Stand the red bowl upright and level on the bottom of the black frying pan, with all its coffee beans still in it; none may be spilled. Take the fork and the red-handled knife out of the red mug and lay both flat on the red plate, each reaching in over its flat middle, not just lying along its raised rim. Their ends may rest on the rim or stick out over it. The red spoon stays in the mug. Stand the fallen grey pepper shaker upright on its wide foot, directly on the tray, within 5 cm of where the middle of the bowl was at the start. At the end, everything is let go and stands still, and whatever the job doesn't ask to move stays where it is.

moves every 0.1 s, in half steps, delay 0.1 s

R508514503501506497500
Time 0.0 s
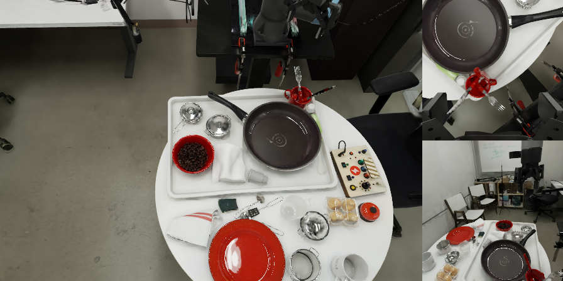C564 R565634402501600502426500567085

R514528507502510495500
R535564515504524489492
R549592522507532486492
R566622530509544481485
R571632532510548478492
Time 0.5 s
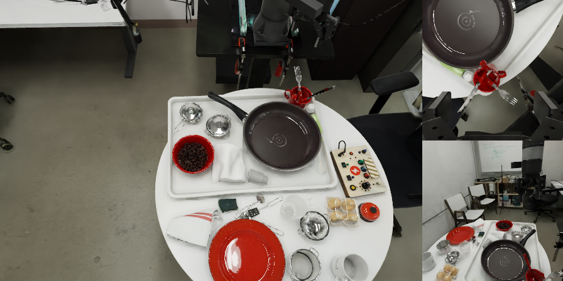C564 R572646405508600504437502578077

R575638533509552476485
R575640533509552476492
R574640535509552476485
R574640535512552477492
R575640533512548477486
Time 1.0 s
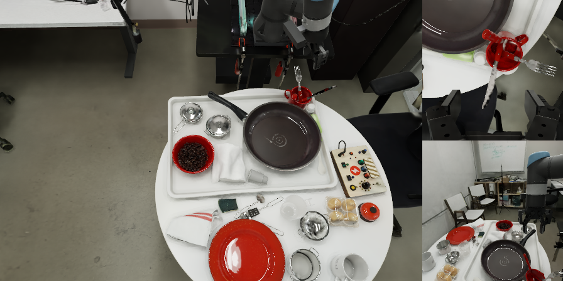C564 R588676411528596503473505596057

R574640531510546478493
R568632525508534483492
R562624521506524489500
R545590513504510494500
R531564511503506497500
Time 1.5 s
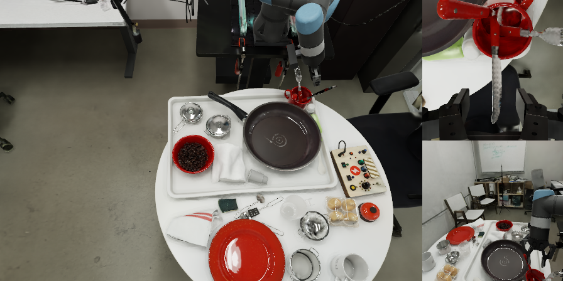C564 R602705416540592498502501600045

R513526505
R508514508
R503502507
R503502507
R503502507
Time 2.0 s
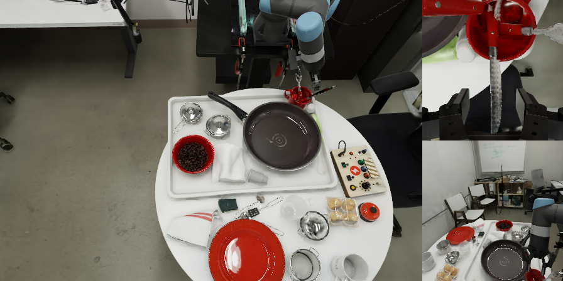C564 R605710416540591498503501600045

R503502507
R502502504
hold
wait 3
R509510500
R515518500500498500500
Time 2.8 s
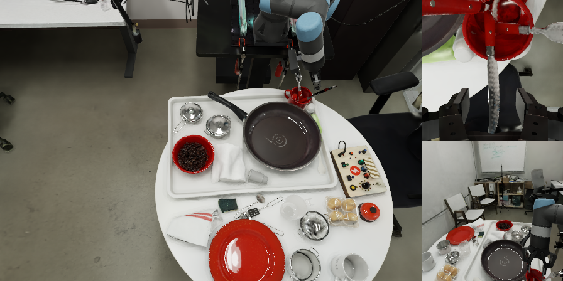C564 R605711416541591498503500600045

R531540502500494500500
R542556501500494500500
R541560504
R529550502
R518534501
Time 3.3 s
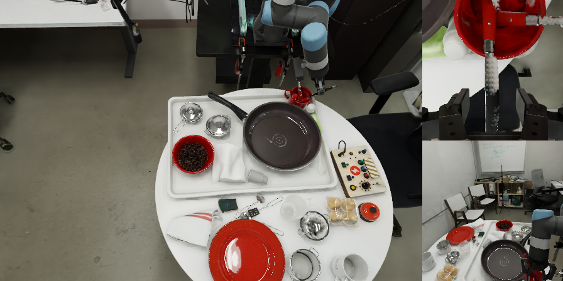C564 R612720417541591500500500600045

R515528500
R508516499500498500495
R504510498500498500495
R499502498500498500487
R499502498500500500491
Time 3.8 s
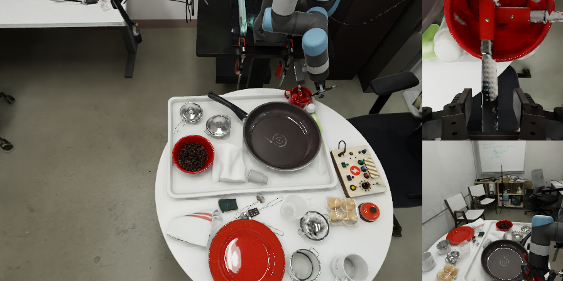C564 R615725417541591500500500600040

R498500496500500500461
R498500496500500500468
R499498498500500500469
R499498498500500500481
R504494498500500500485
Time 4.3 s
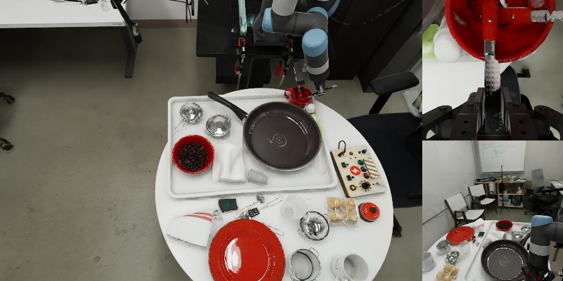C564 R615725417541591501500500600015

R508490499500500500485
R518476496500500500485
R524468496
R523470497
R516478497
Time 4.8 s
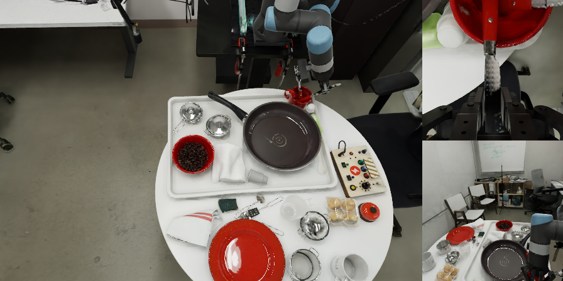C564 R618721417541591501500499600015

R508490499
R506494498
hold
hold
hold
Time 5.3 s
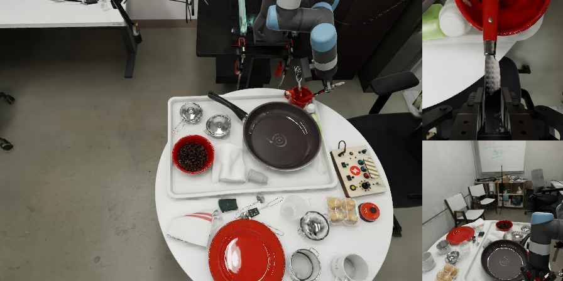C564 R619719416541591501500499600015

hold
R508486499
R516474497
R517432495500500509490
R514400496498500516490
R505362496497500528490
R499352498499500533490
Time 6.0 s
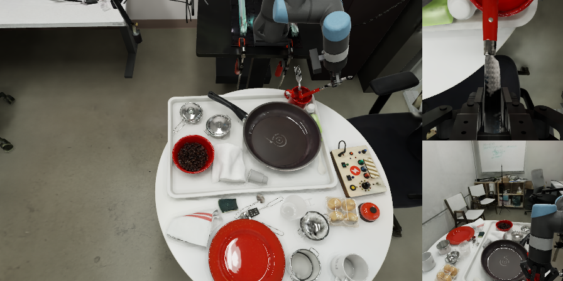C564 R622706416535594501500499600015

R479360468493486538490
R464378437489470540490
R441428395484448533490
R430464375483436527490
R422498362483430521490
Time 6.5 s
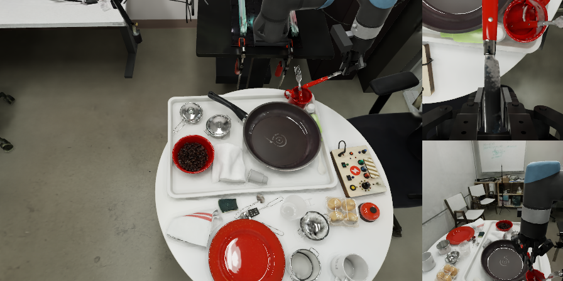C564 R615681404508600497478505598015

R424502361483432521490
R423510359484436518490
R422516362486440517490
R422526362487448515490
R423532363489452514490
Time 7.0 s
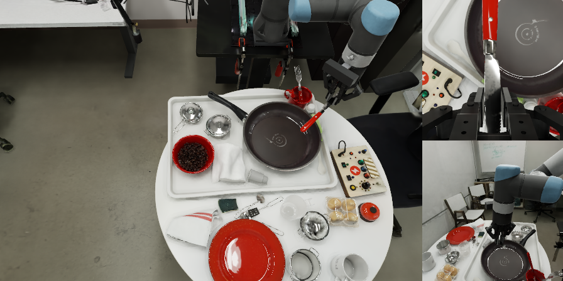C564 R598682372498599486433509573015

R426540364490460513490
R425544367492462512490
R427552368491468510490
R425556369492472508490
R428560370494476507490
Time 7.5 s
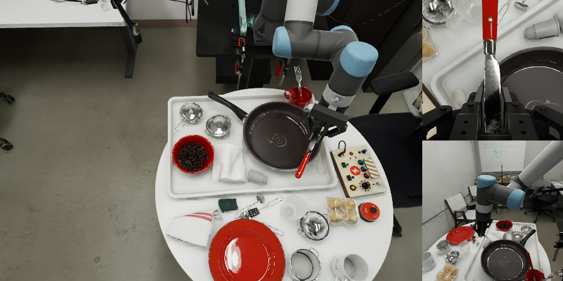C564 R582691342495597477413507549015

R427562373494478507490
R430564374494478507490
R430566375494480507490
R431566377496480506490
R433566381496480506490
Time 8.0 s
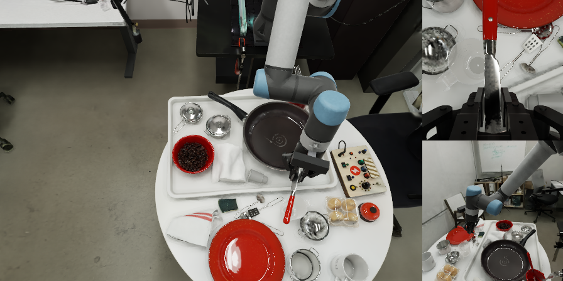C564 R566704313494596471406504533015

R435568386496480506490
R436570388496482506490
R439574396497484503490
R441576399497486503490
R447584409499488503490
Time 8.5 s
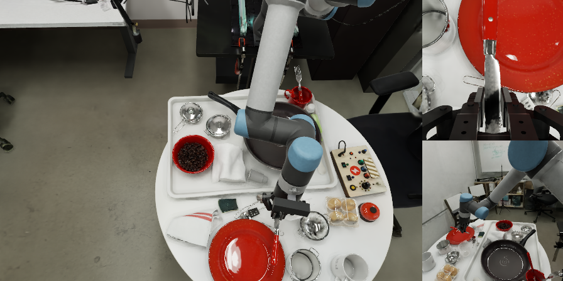C564 R553719288495594467402501519015

R451588419499490503490
R460598432
R464604443
R476592465
R484576479
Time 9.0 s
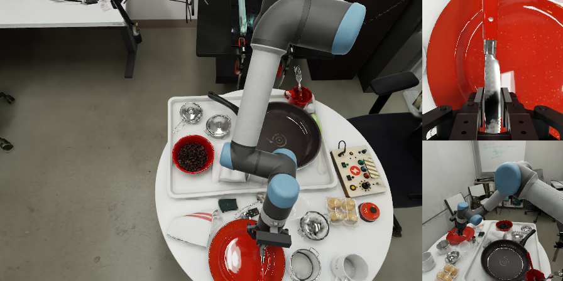C564 R543738271496594466401500514015

R493554494
R495544498
R496524502
R496514502
R496506502
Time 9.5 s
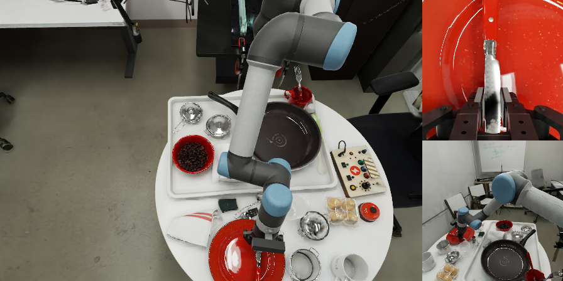C564 R542747269496594466401500514015

R497508503
R497508503
R497508503
R499506503
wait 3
R500502500500500500520
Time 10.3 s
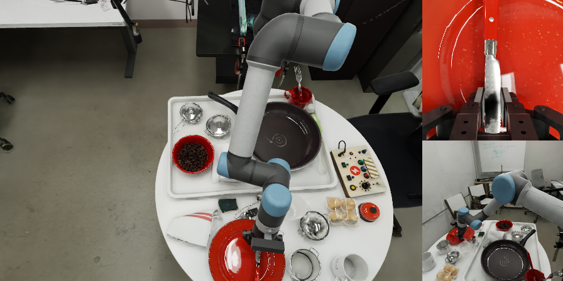C564 R542748269496594466401500514015

R500500500500500500520
R501486506500500500520
R500470511500500500511
R506434530
R509404542503500501500
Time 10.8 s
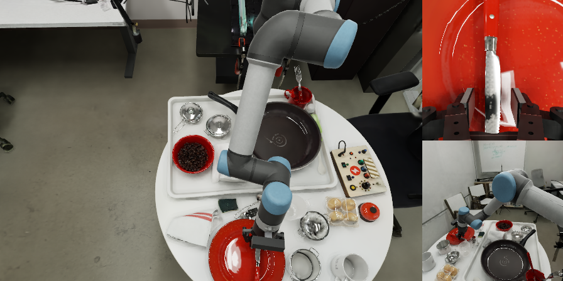C564 R542746271496594467401500514035

R520386572506498499500
R528384588510496498500
R536388609514492496508
R538390612516492497508
R541396620516492497510
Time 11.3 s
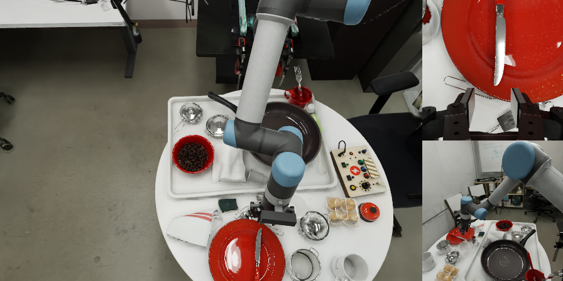C564 R548725290498597475401501511039

R543402623516492497500
R546416631517492495505
R547424632518492496500
R550440640520492496500
R551448642520490496500
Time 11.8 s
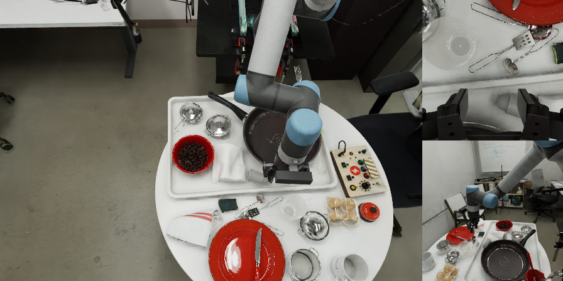C564 R558707319503599489400503505047

R552460645522490495500
R552464645520490496500
R551474648520490496500
R552480650520490496500
R551486648522490495500
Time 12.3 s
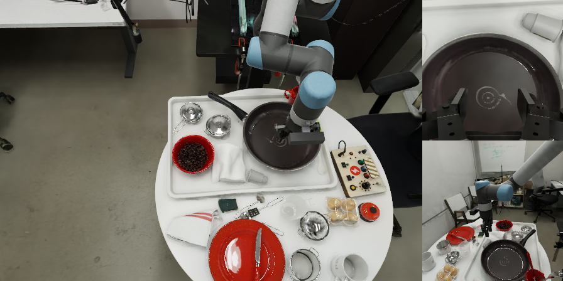C564 R569700353507600507400507498047

R551488648522490495500
R549492649522490495500
R550494650520490496500
R552496650521490498500
R552496650523490497500
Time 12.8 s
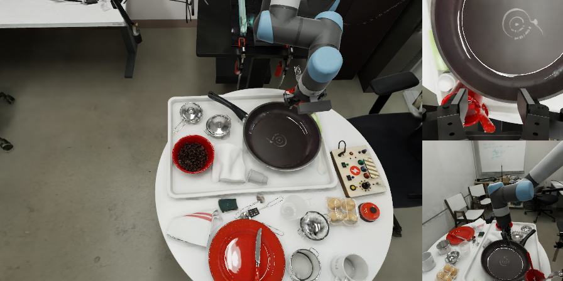C564 R580699387510596525401512493047

R551510648522490495500
R548526645520492496500
R543546629515492495500
R538554612513494499500
R526546576508496499500
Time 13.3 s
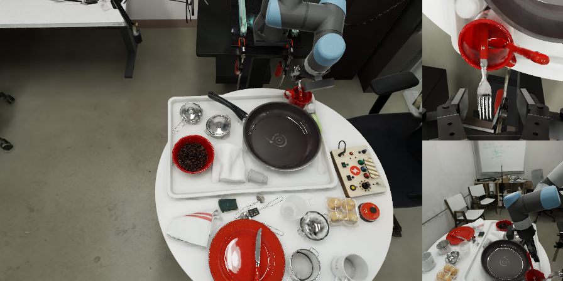C564 R591705419511591541402517488047

R517534549
R508516518
R504506509
R502500499
hold
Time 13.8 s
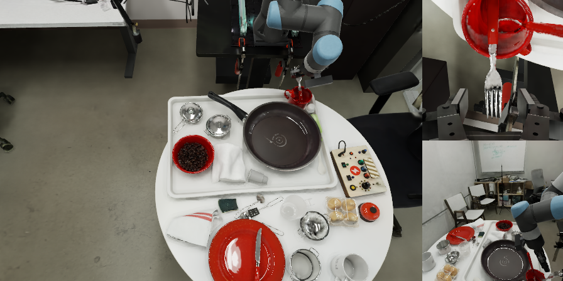C564 R594711427510589544402517488047

hold
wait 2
R501506506500498500500
R500516515
R502538534500494500500
R503554547500494500500
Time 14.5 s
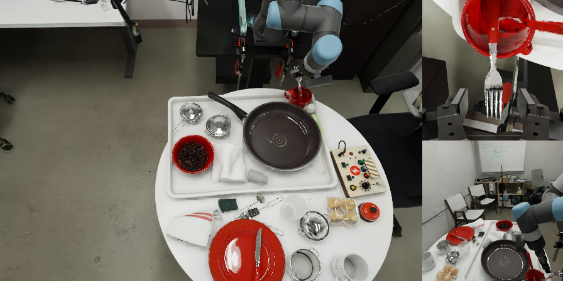C564 R594713429510589544402517487047

R504556544
R504548533
R502536521
R502530519
R500516511
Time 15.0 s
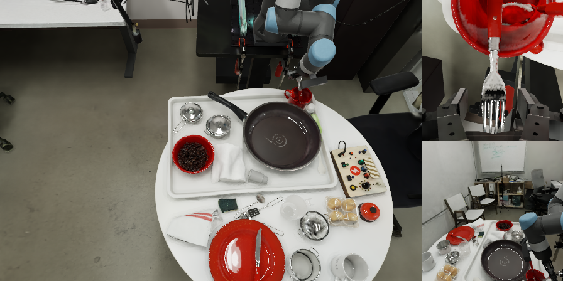C564 R595723436509590544403517485047

R501508506
R499502503500498500491
R499502503500498500491
R499502503500498500460
R501502502500500500461
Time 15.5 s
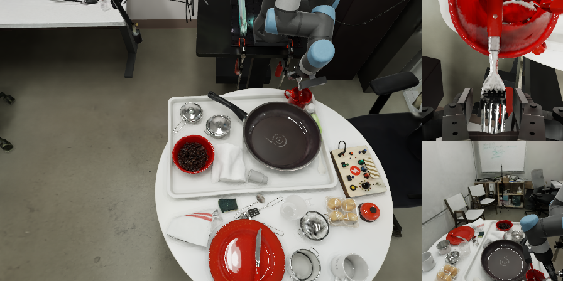C564 R595725437509590544403517484038

R501500502500500500463
R500500500500500500477
R499494503500500500478
R499488503500500500478
R497474508
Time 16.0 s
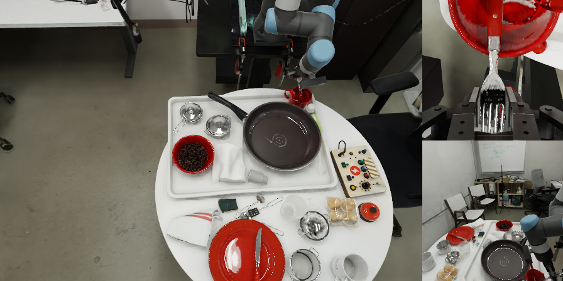C564 R595724438509589544403517484022

R496464511
R495466509
R496474506
R499488503
R498494501
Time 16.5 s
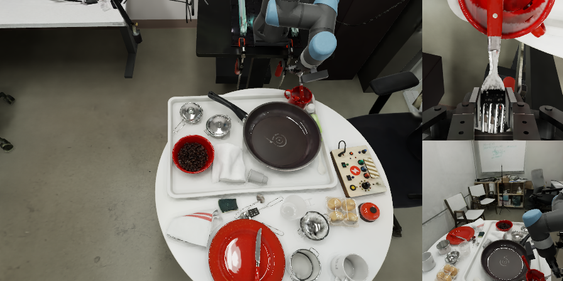C564 R594718440509589544403517484022

hold
hold
hold
hold
R502484499
R502468499
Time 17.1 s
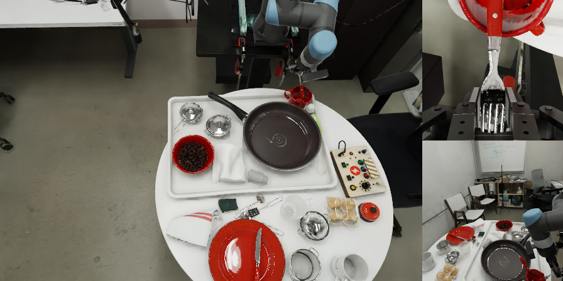C564 R594718440509589544403517484022

R501426497495500498490
R498394494490500498490
R485362487461502491490
R473354483435504485490
R456376445425508487490
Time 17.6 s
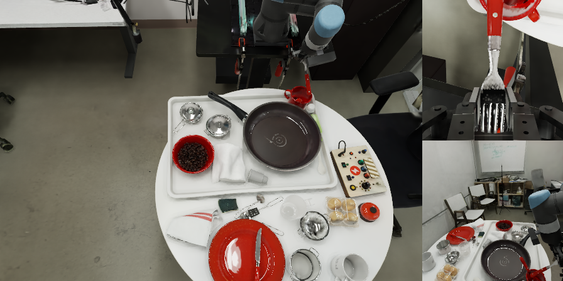C564 R593698439512594532403519482022

R447398408435510496490
R443446368459514505490
R443474355474516511490
R446500347488518512490
R444500347490518513490
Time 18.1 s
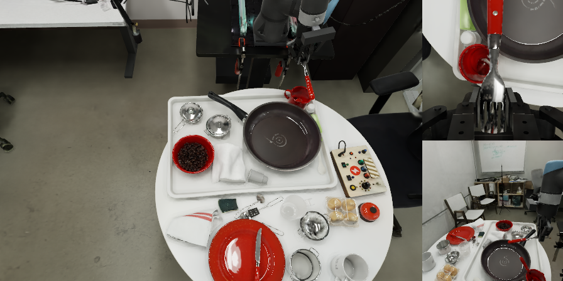C564 R581682416513599493402511485022

R444508347490516511490
R444514347490516511490
R447524349491514510490
R448528350493512509490
R448536350494510507490
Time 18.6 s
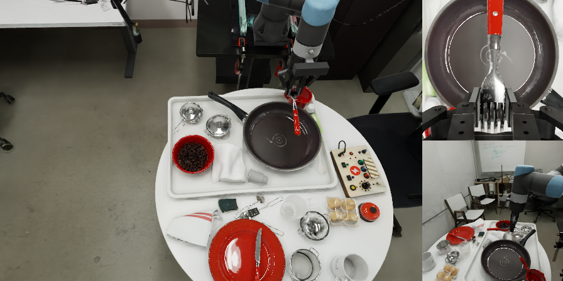C564 R569685382502599485400502497022

R446540351494510507490
R448546355494508507490
R450550356494508507490
R450554356495506504490
R450558356497506503490
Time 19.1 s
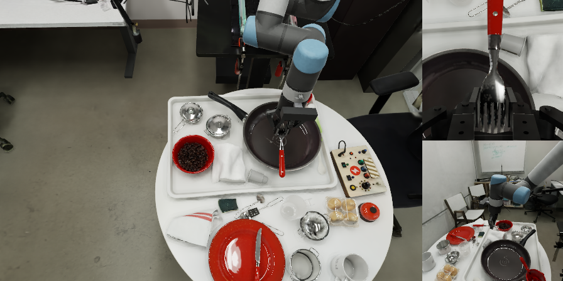C564 R557695349496598480400497504022

R449558358497506503490
R450558360495506504490
R452558364495506504490
R454558365495506504490
R456562369497506503490
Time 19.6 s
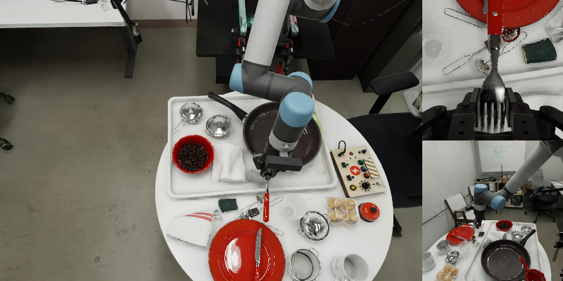C564 R546707318492597478401494508022

R458564372497506503490
R459568380
R460570384497504503490
R463576396
R465582404499504503490
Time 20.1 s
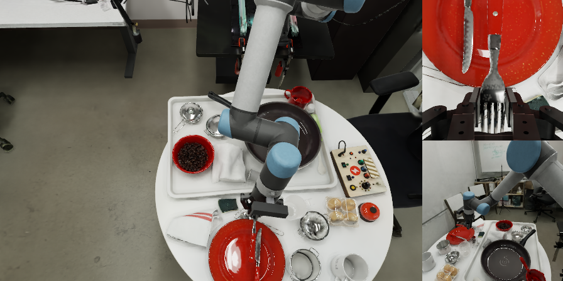C564 R536722290489596476401492512022

R472594421
R475602432
R483592457
R490576472
R495554489
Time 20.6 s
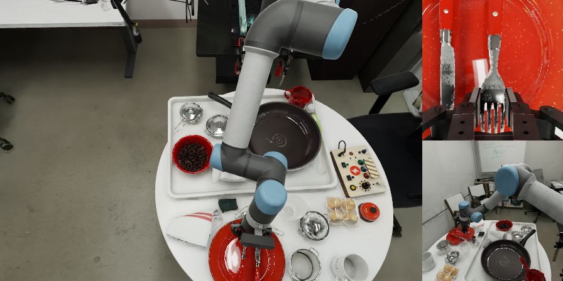C564 R530741275488596476401491513022

R498540494
R500520500
R499512498
R499506498
R500506500
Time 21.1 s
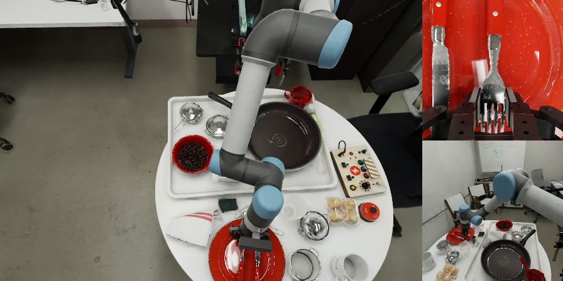C564 R530747274488596476401491513022

R500506500
R500504500
hold
hold
hold
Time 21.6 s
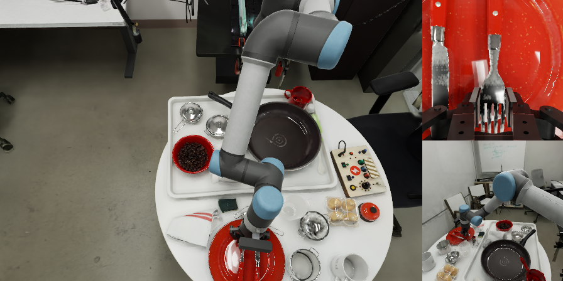C564 R530747273488596476401491513022

R501502502500500500522
R501502502500500500522
R502488506500500500522
R505472507500500500515
R501434522502494499500
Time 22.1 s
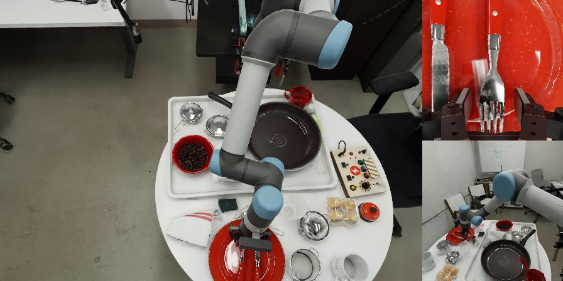C564 R530747274488596476401491513043

R494404531503490497500
R464388553509474492500
R439392566514464487500
R411406582520446485495
R403418588522440481495
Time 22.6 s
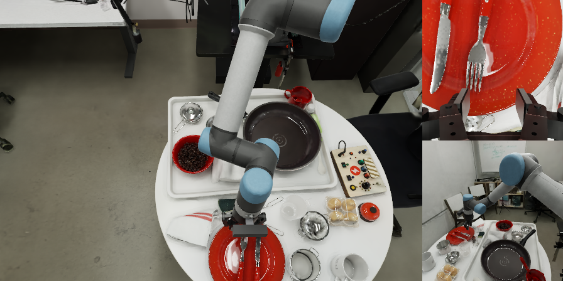C564 R523728285497598482400497496044

R393442595527430477494
R390456598529426476500
R386472600529422476500
R385484602529422476500
R385506600529428476500
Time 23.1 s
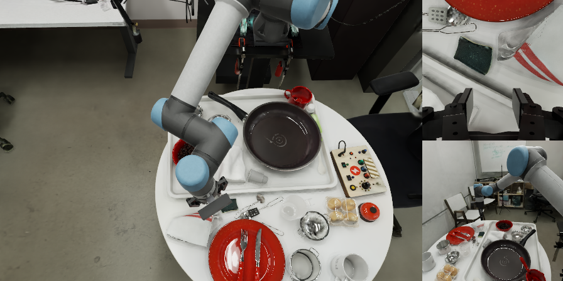C564 R500719307518598510419521445038

R385520600526434480500
R398536590520452485500
R408544579515464489500
R438538553508480494500
R456530534505488496500
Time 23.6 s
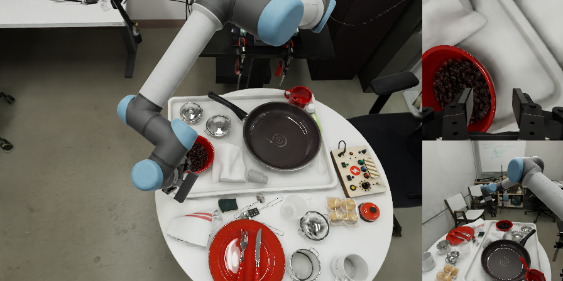C564 R477725328522591535451541423038

R482512514
R492506506
hold
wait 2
R500508504
R501518508
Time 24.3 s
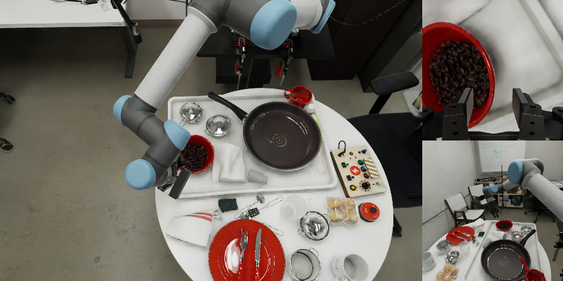C564 R473728331522590537454543422038

R507544521
R510560528
R511564530
R508552523
R507538517
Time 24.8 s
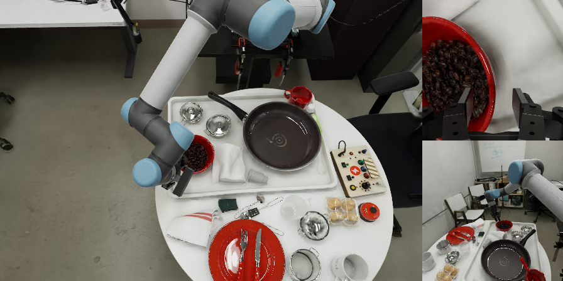C564 R475738336522590537454543422038

R506532515
R504518509500500500495
R502512506500500500495
R502506504500500500485
R501504502500500500490
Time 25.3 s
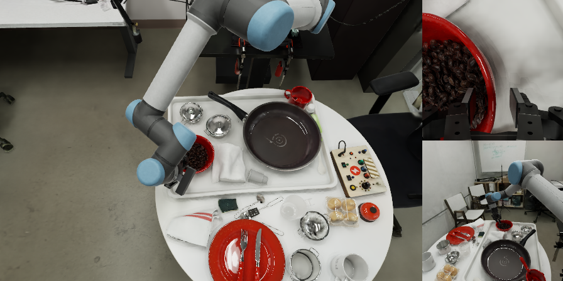C564 R476743338522591536454542422033

R501502502500500500467
R500500500500500500477
R500500500500500500478
R498498501500500500493
R500486500500500500493
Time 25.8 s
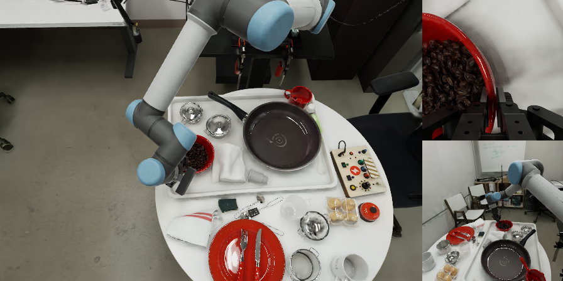C564 R476743338522591537454543422007

R500474500500500500493
R500464500
R499462498
R499472498
R499482498
R498490496
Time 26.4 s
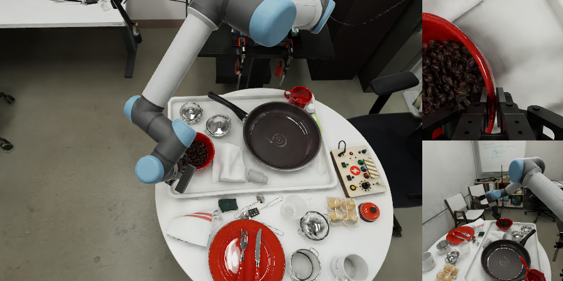C564 R476738338522590537454543422007

R498490496
R499494498
R499496498
hold
hold
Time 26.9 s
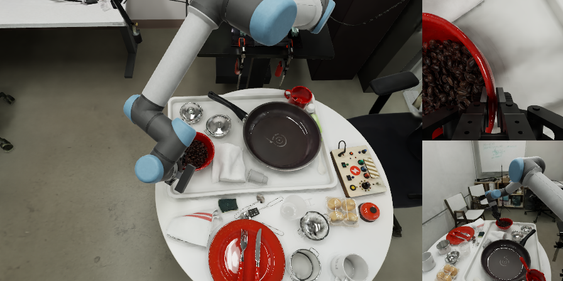C564 R476737338522590537454543422007

hold
R503488501
R505476502500502500493
R517450508500510500493
R527432512500518500493
R562428532500534500493
R589438544500544500493
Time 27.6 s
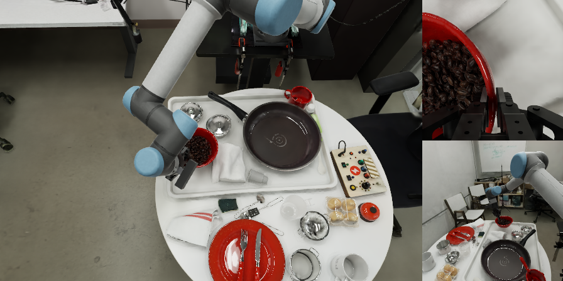C564 R479728340524591535448542425007

R615466559502552499493
R620484559500552500493
R625500561500552500493
R624500559500552500493
R624500559500552500493
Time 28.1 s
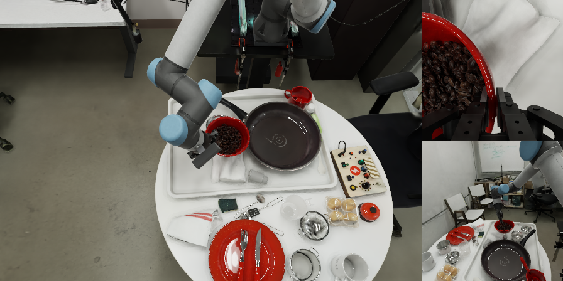C564 R505721352536591523424542451007

R625502561500552500493
R625500561500552500493
R624502559500552500493
R624502559500552500493
R624506559500552500493
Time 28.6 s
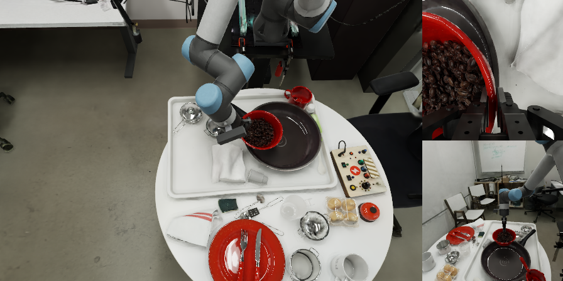C564 R533721366542591507410542486007

R614522555499546498493
R605536550499542498493
R572566534502526499493
R547586523502514499493
R520586511
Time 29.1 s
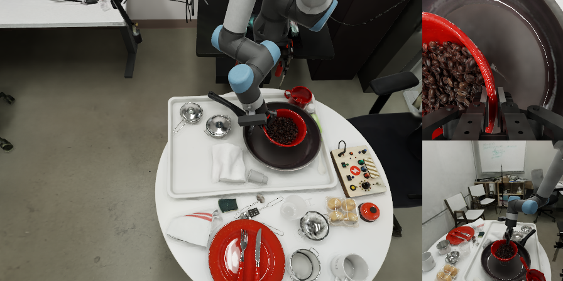C564 R554729376542591493410542513007

R515570509
R507544506
R506534504
R503516503
R503510503
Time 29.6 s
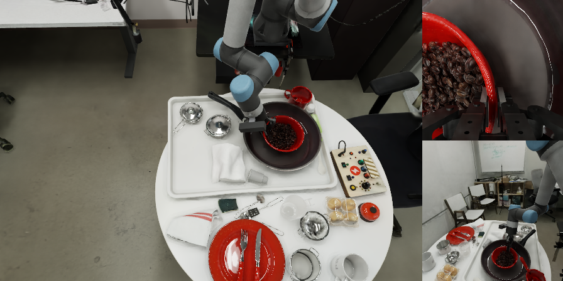C564 R556741377542591493410542514007

R501504502
R503504501
R503504503
R501504502
R501502502
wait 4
R500500500500500500528
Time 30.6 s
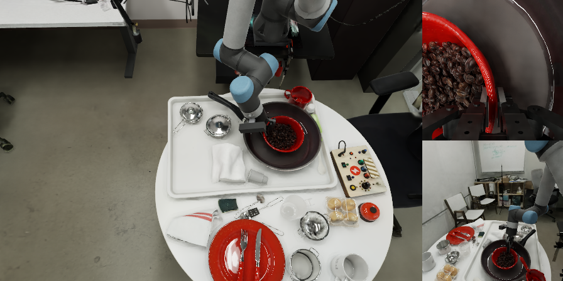C564 R557741377542591493411543514007

R500500500500500500528
R494488502500500500528
R490476502500500500517
R476450489501502506513
R466434473503502512508
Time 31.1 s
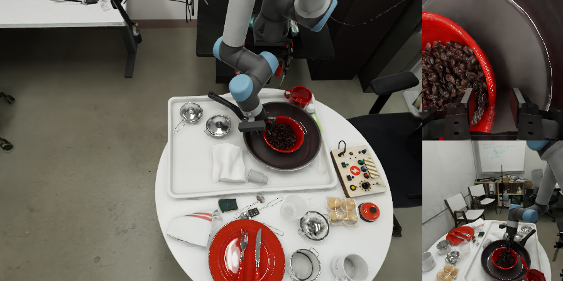C564 R556739377542591493411543514035

R469444439506504524522
R481466417507506532516
R491490395510508537530
R494496391510508539521
R497506377510508539525
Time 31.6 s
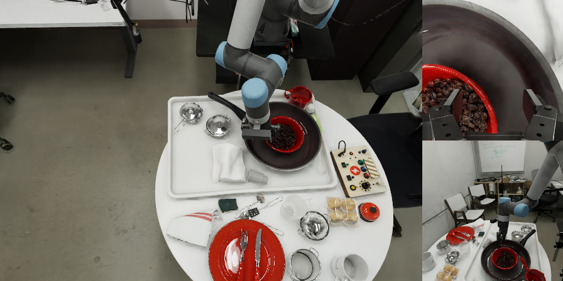C564 R551730362522597497405523520062

R497510368509508540517
R497514373508506534513
R496514386508504527500
R499512422505504515500
R498510446502502510500
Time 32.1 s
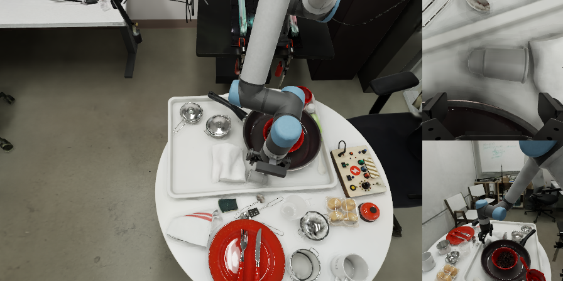C564 R550733335497600503403496525085

R499506478
R500502489
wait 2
R497510503501502502500
R493522505501504502500
R487544510502508504500
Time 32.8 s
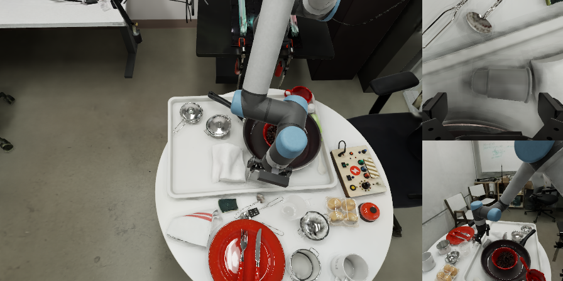C564 R550734331493600504404493526085

R482560514500510504500
R486558513500508504500
R491548508
R495534504
R494530502
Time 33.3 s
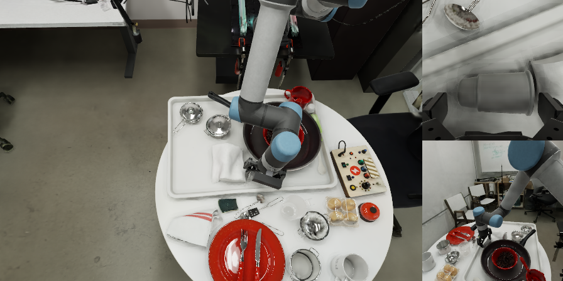C564 R548745333491600504405490531085

R496518500
R497510499
R497502499500500500495
R497502499500500500495
R497498499500500500460
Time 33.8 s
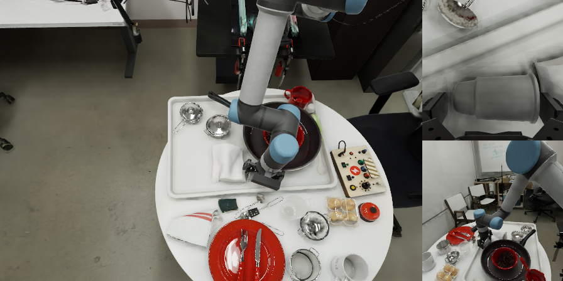C564 R547748333491600505405490531082

R499496498500500500460
R499494498500500500460
R499492498500500500460
R499484498500500500460
R501476497500500500460
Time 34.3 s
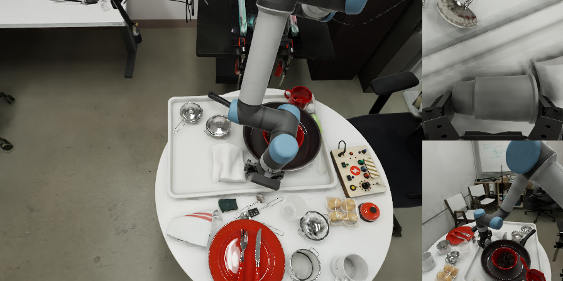C564 R547748333492600505405490531068

R502462495
R502450495
R502454495
R503462497
R504480498
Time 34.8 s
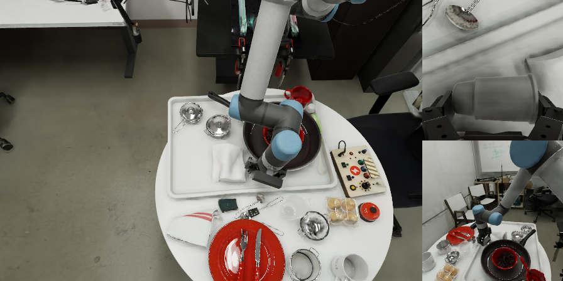C564 R548741332492600505405490531068

R502486499
R502494499
R502494499
hold
hold
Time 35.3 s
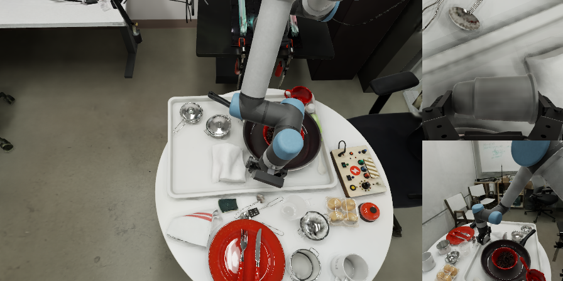C564 R548739332492600505405490531068

hold
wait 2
R497488497500502500490
R495474493500504500490
R466448497498518501490
R439432505498528501490
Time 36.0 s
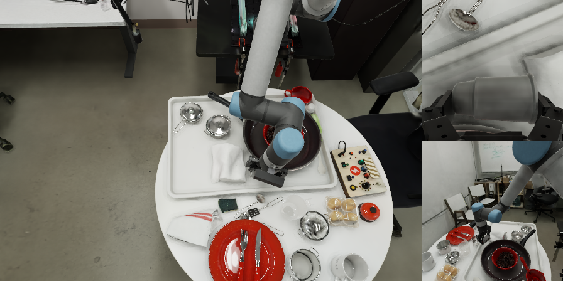C564 R547736332492600505406490533068

R396442528498546501490
R377464547500554500490
R360488559498560501490
R358492560498556501490
R356502556498554501490
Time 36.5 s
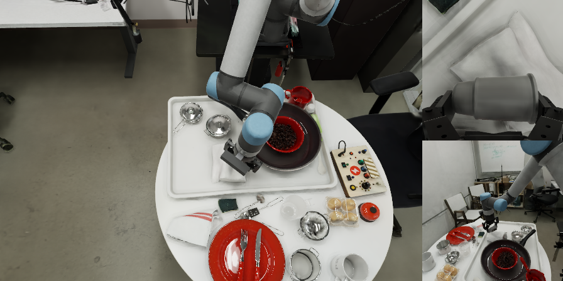C564 R523727340493600507424490565068

R357506552500552500490
R361522547500550500490
R367534545500546500490
R400562535500536500490
R428584525500528500490
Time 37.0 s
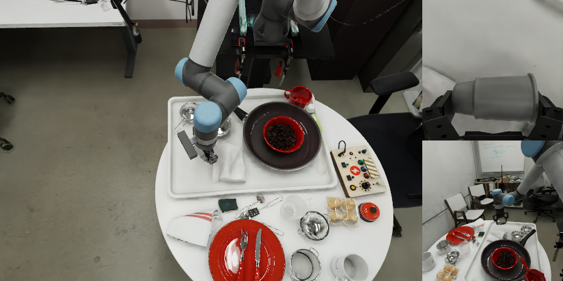C564 R493730351496600509454490589068

R464590512500518500490
R475582507500512500490
R490558502
R493542503
R496520502
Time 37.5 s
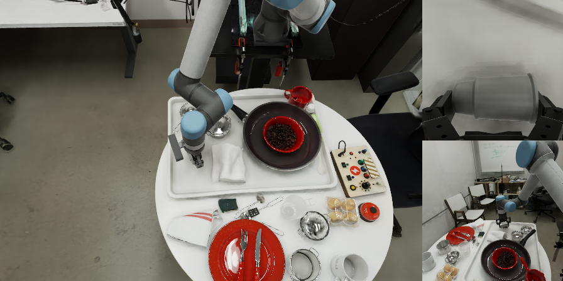C564 R486746354497600509465490593068

R497512499
R497506499
R497506499
R498506501
R498506501
R498504501
hold
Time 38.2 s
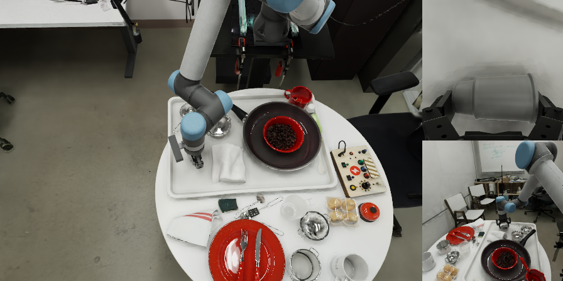C564 R486747354497600509465490593068

hold
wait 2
R500500500500500500517
R500500500500500500517
R501486497500500500517
R501472497500498500512
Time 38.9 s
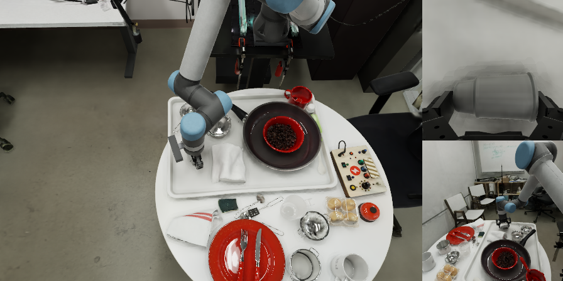C564 R485748354497600509465490593079

R503446492510474493496
R505430487520450487495
R505436482532422479488
R505452482538412477493
R504474483541402474487
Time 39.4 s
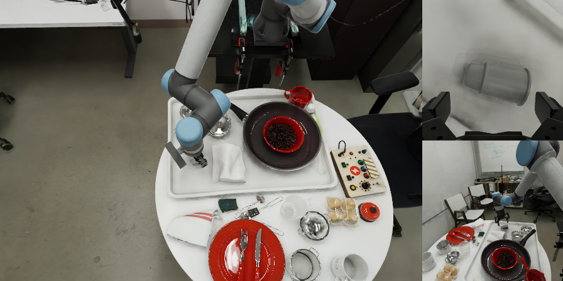C564 R486737352501597523436483575076

R505484482541402474494
R505494482541402474488
R506498480542404475495
R506506480540410476493
R505510481536418478500
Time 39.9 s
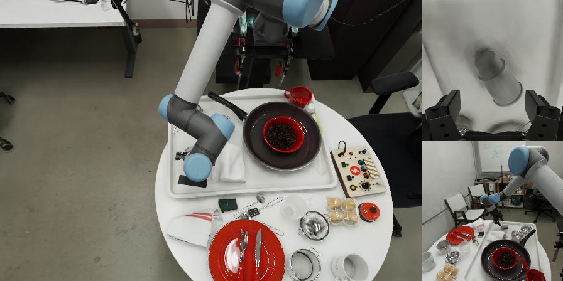C564 R487735348491585551401487503061

R504510485525442483500
R503508488517460488500
R504504494507484495500
R503502497504492498500
hold
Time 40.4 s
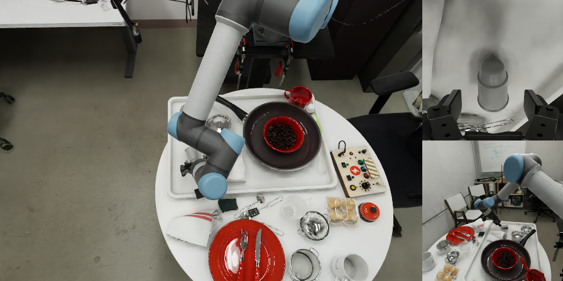C564 R487736345479578559406500466059

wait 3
R499508507
R496516515
R489536531
R483548542
R483548540500500500495
R488538532500500500495
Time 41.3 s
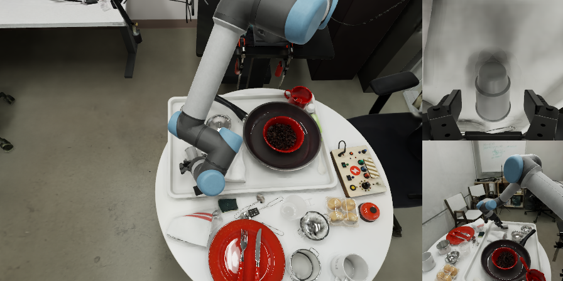C564 R485742350479578559406500466059

R493528523
R494524520
R497516512
R500510509
R501504506500500500495
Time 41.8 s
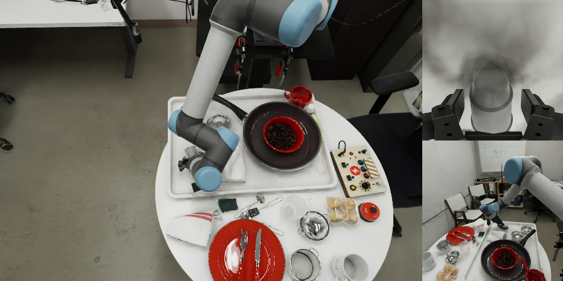C564 R484748354479578559406500466054

R500504504500500500495
R499500503500500500460
R499496503502500499460
R498492501500500500460
R500492500500500500461
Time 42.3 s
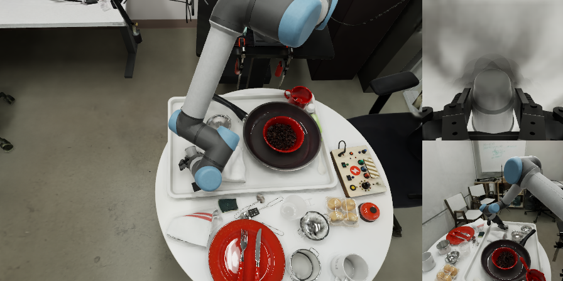C564 R484748355479578559406500466039

R499486498498500501461
R499478498500500500461
R497472499
R497472499
R498478496
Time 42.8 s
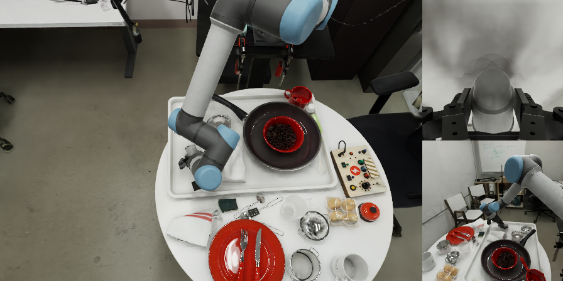C564 R484745355479578559406501466039

R498486496
R499492498
R498492496
R498492496
R499496498
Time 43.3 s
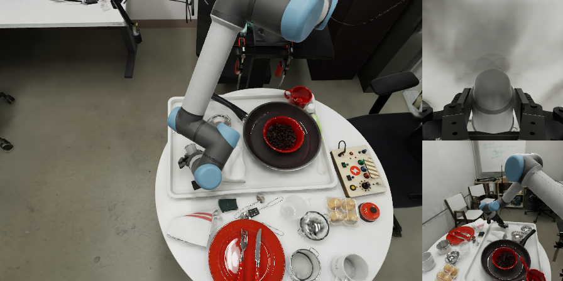C564 R484744355479578559406500466039

hold
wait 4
R500494500492508508490
R499490498486516513490
R499480498465538530490
R499476498453552542490
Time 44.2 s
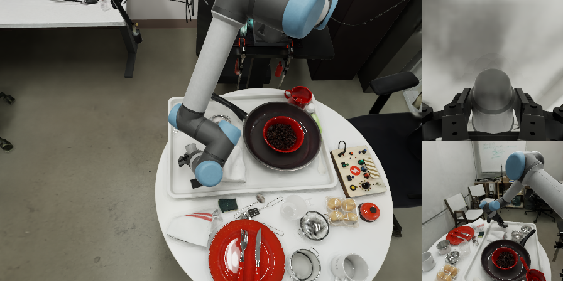C564 R484742355478580555404493473039

R500476500438570558490
R499480498437574560490
R499486498433576562490
R499488498433576562490
R499492498431576563490
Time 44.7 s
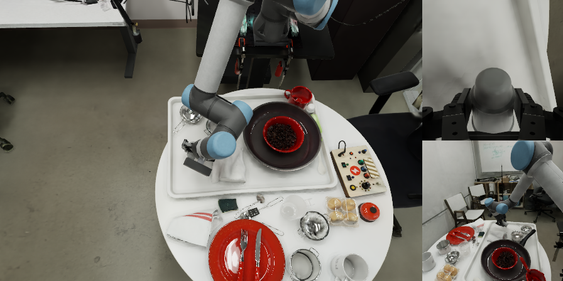C564 R484737354463588530419454536039

R499494498431576563490
R500498500433576562490
R503502501435576561490
R503508503435576561490
R502512506435574561490
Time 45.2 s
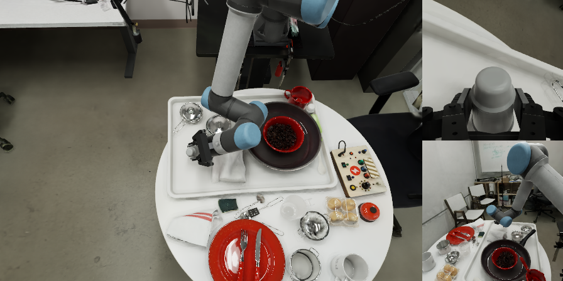C564 R483735353434574516483465592039

R502528506445560550490
R502540504458548540490
R503544501480524520490
R501538502492512508490
R501524502
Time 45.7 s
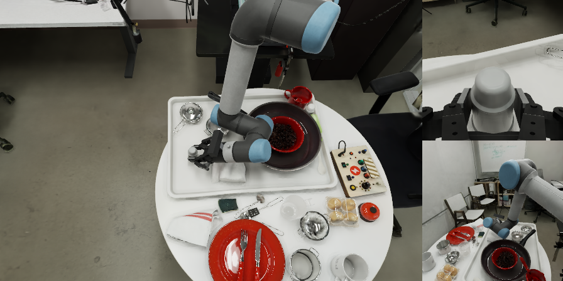C564 R483740354420556522526500596039

R501514502
R501508502
R501508502
R501508502
R502508504
R501506502
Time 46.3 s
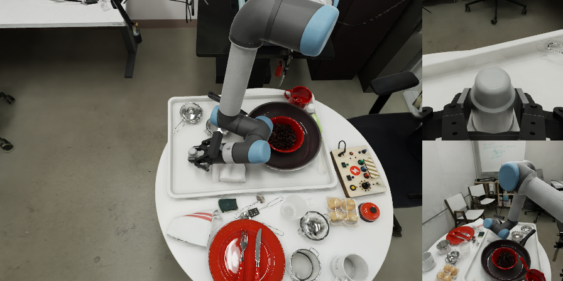C564 R483742354421557522527500596039

hold
hold
hold
hold
R500500500500500500522
R502500499500500500522
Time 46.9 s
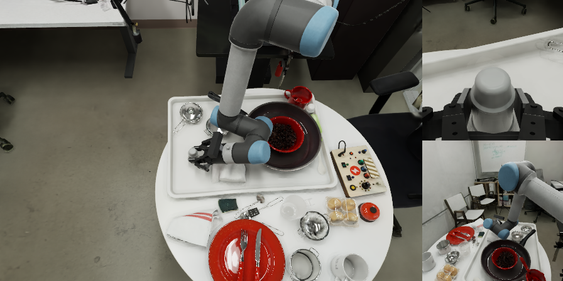C564 R483743354421557522527500596039

R512490497500500500522
R524480494500500500516
R543446488500500500505
R554420483
R548390486
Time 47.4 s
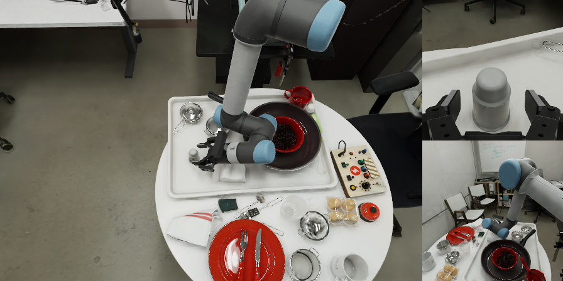C564 R488738353421557523527499596061

R532382488
R515402494
R509432496
R504468498
R504482498
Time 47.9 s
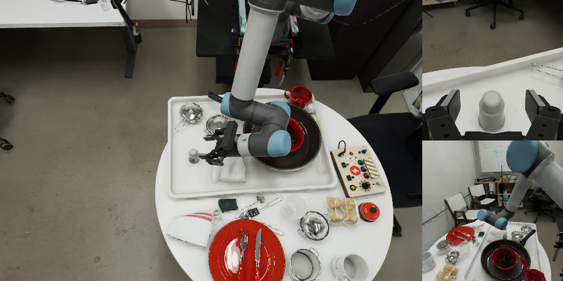C564 R494719351421557523527499596062

R502492499
R502492499
R500492500
R499494498
R500496500
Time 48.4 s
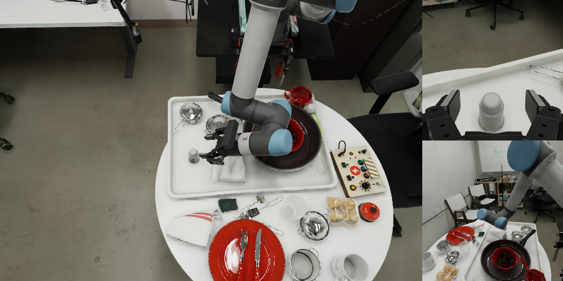C564 R494718351421557523527499596062

hold
hold
hold
hold
hold
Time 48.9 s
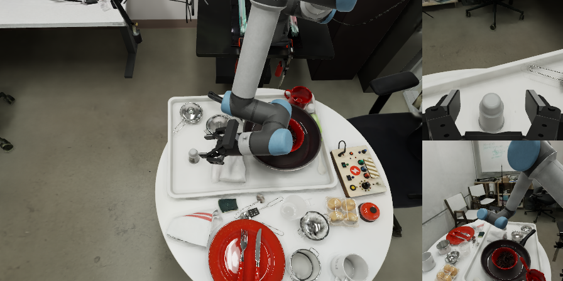C564 R494718351421557522527499596062

hold
hold
hold
hold
hold
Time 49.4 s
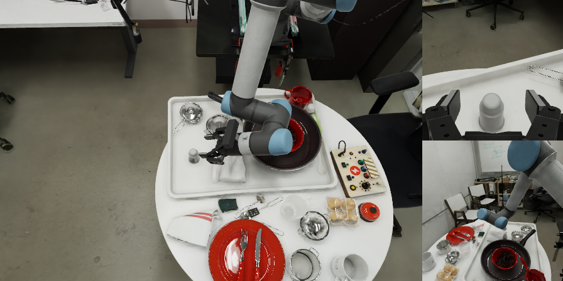C564 R494718351421557522527499596062

hold
hold
hold
hold
hold
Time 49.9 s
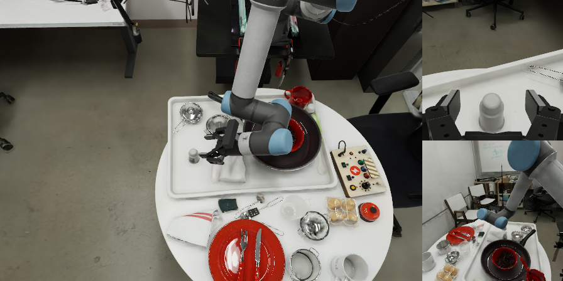C564 R494718351421557522527499596062

done
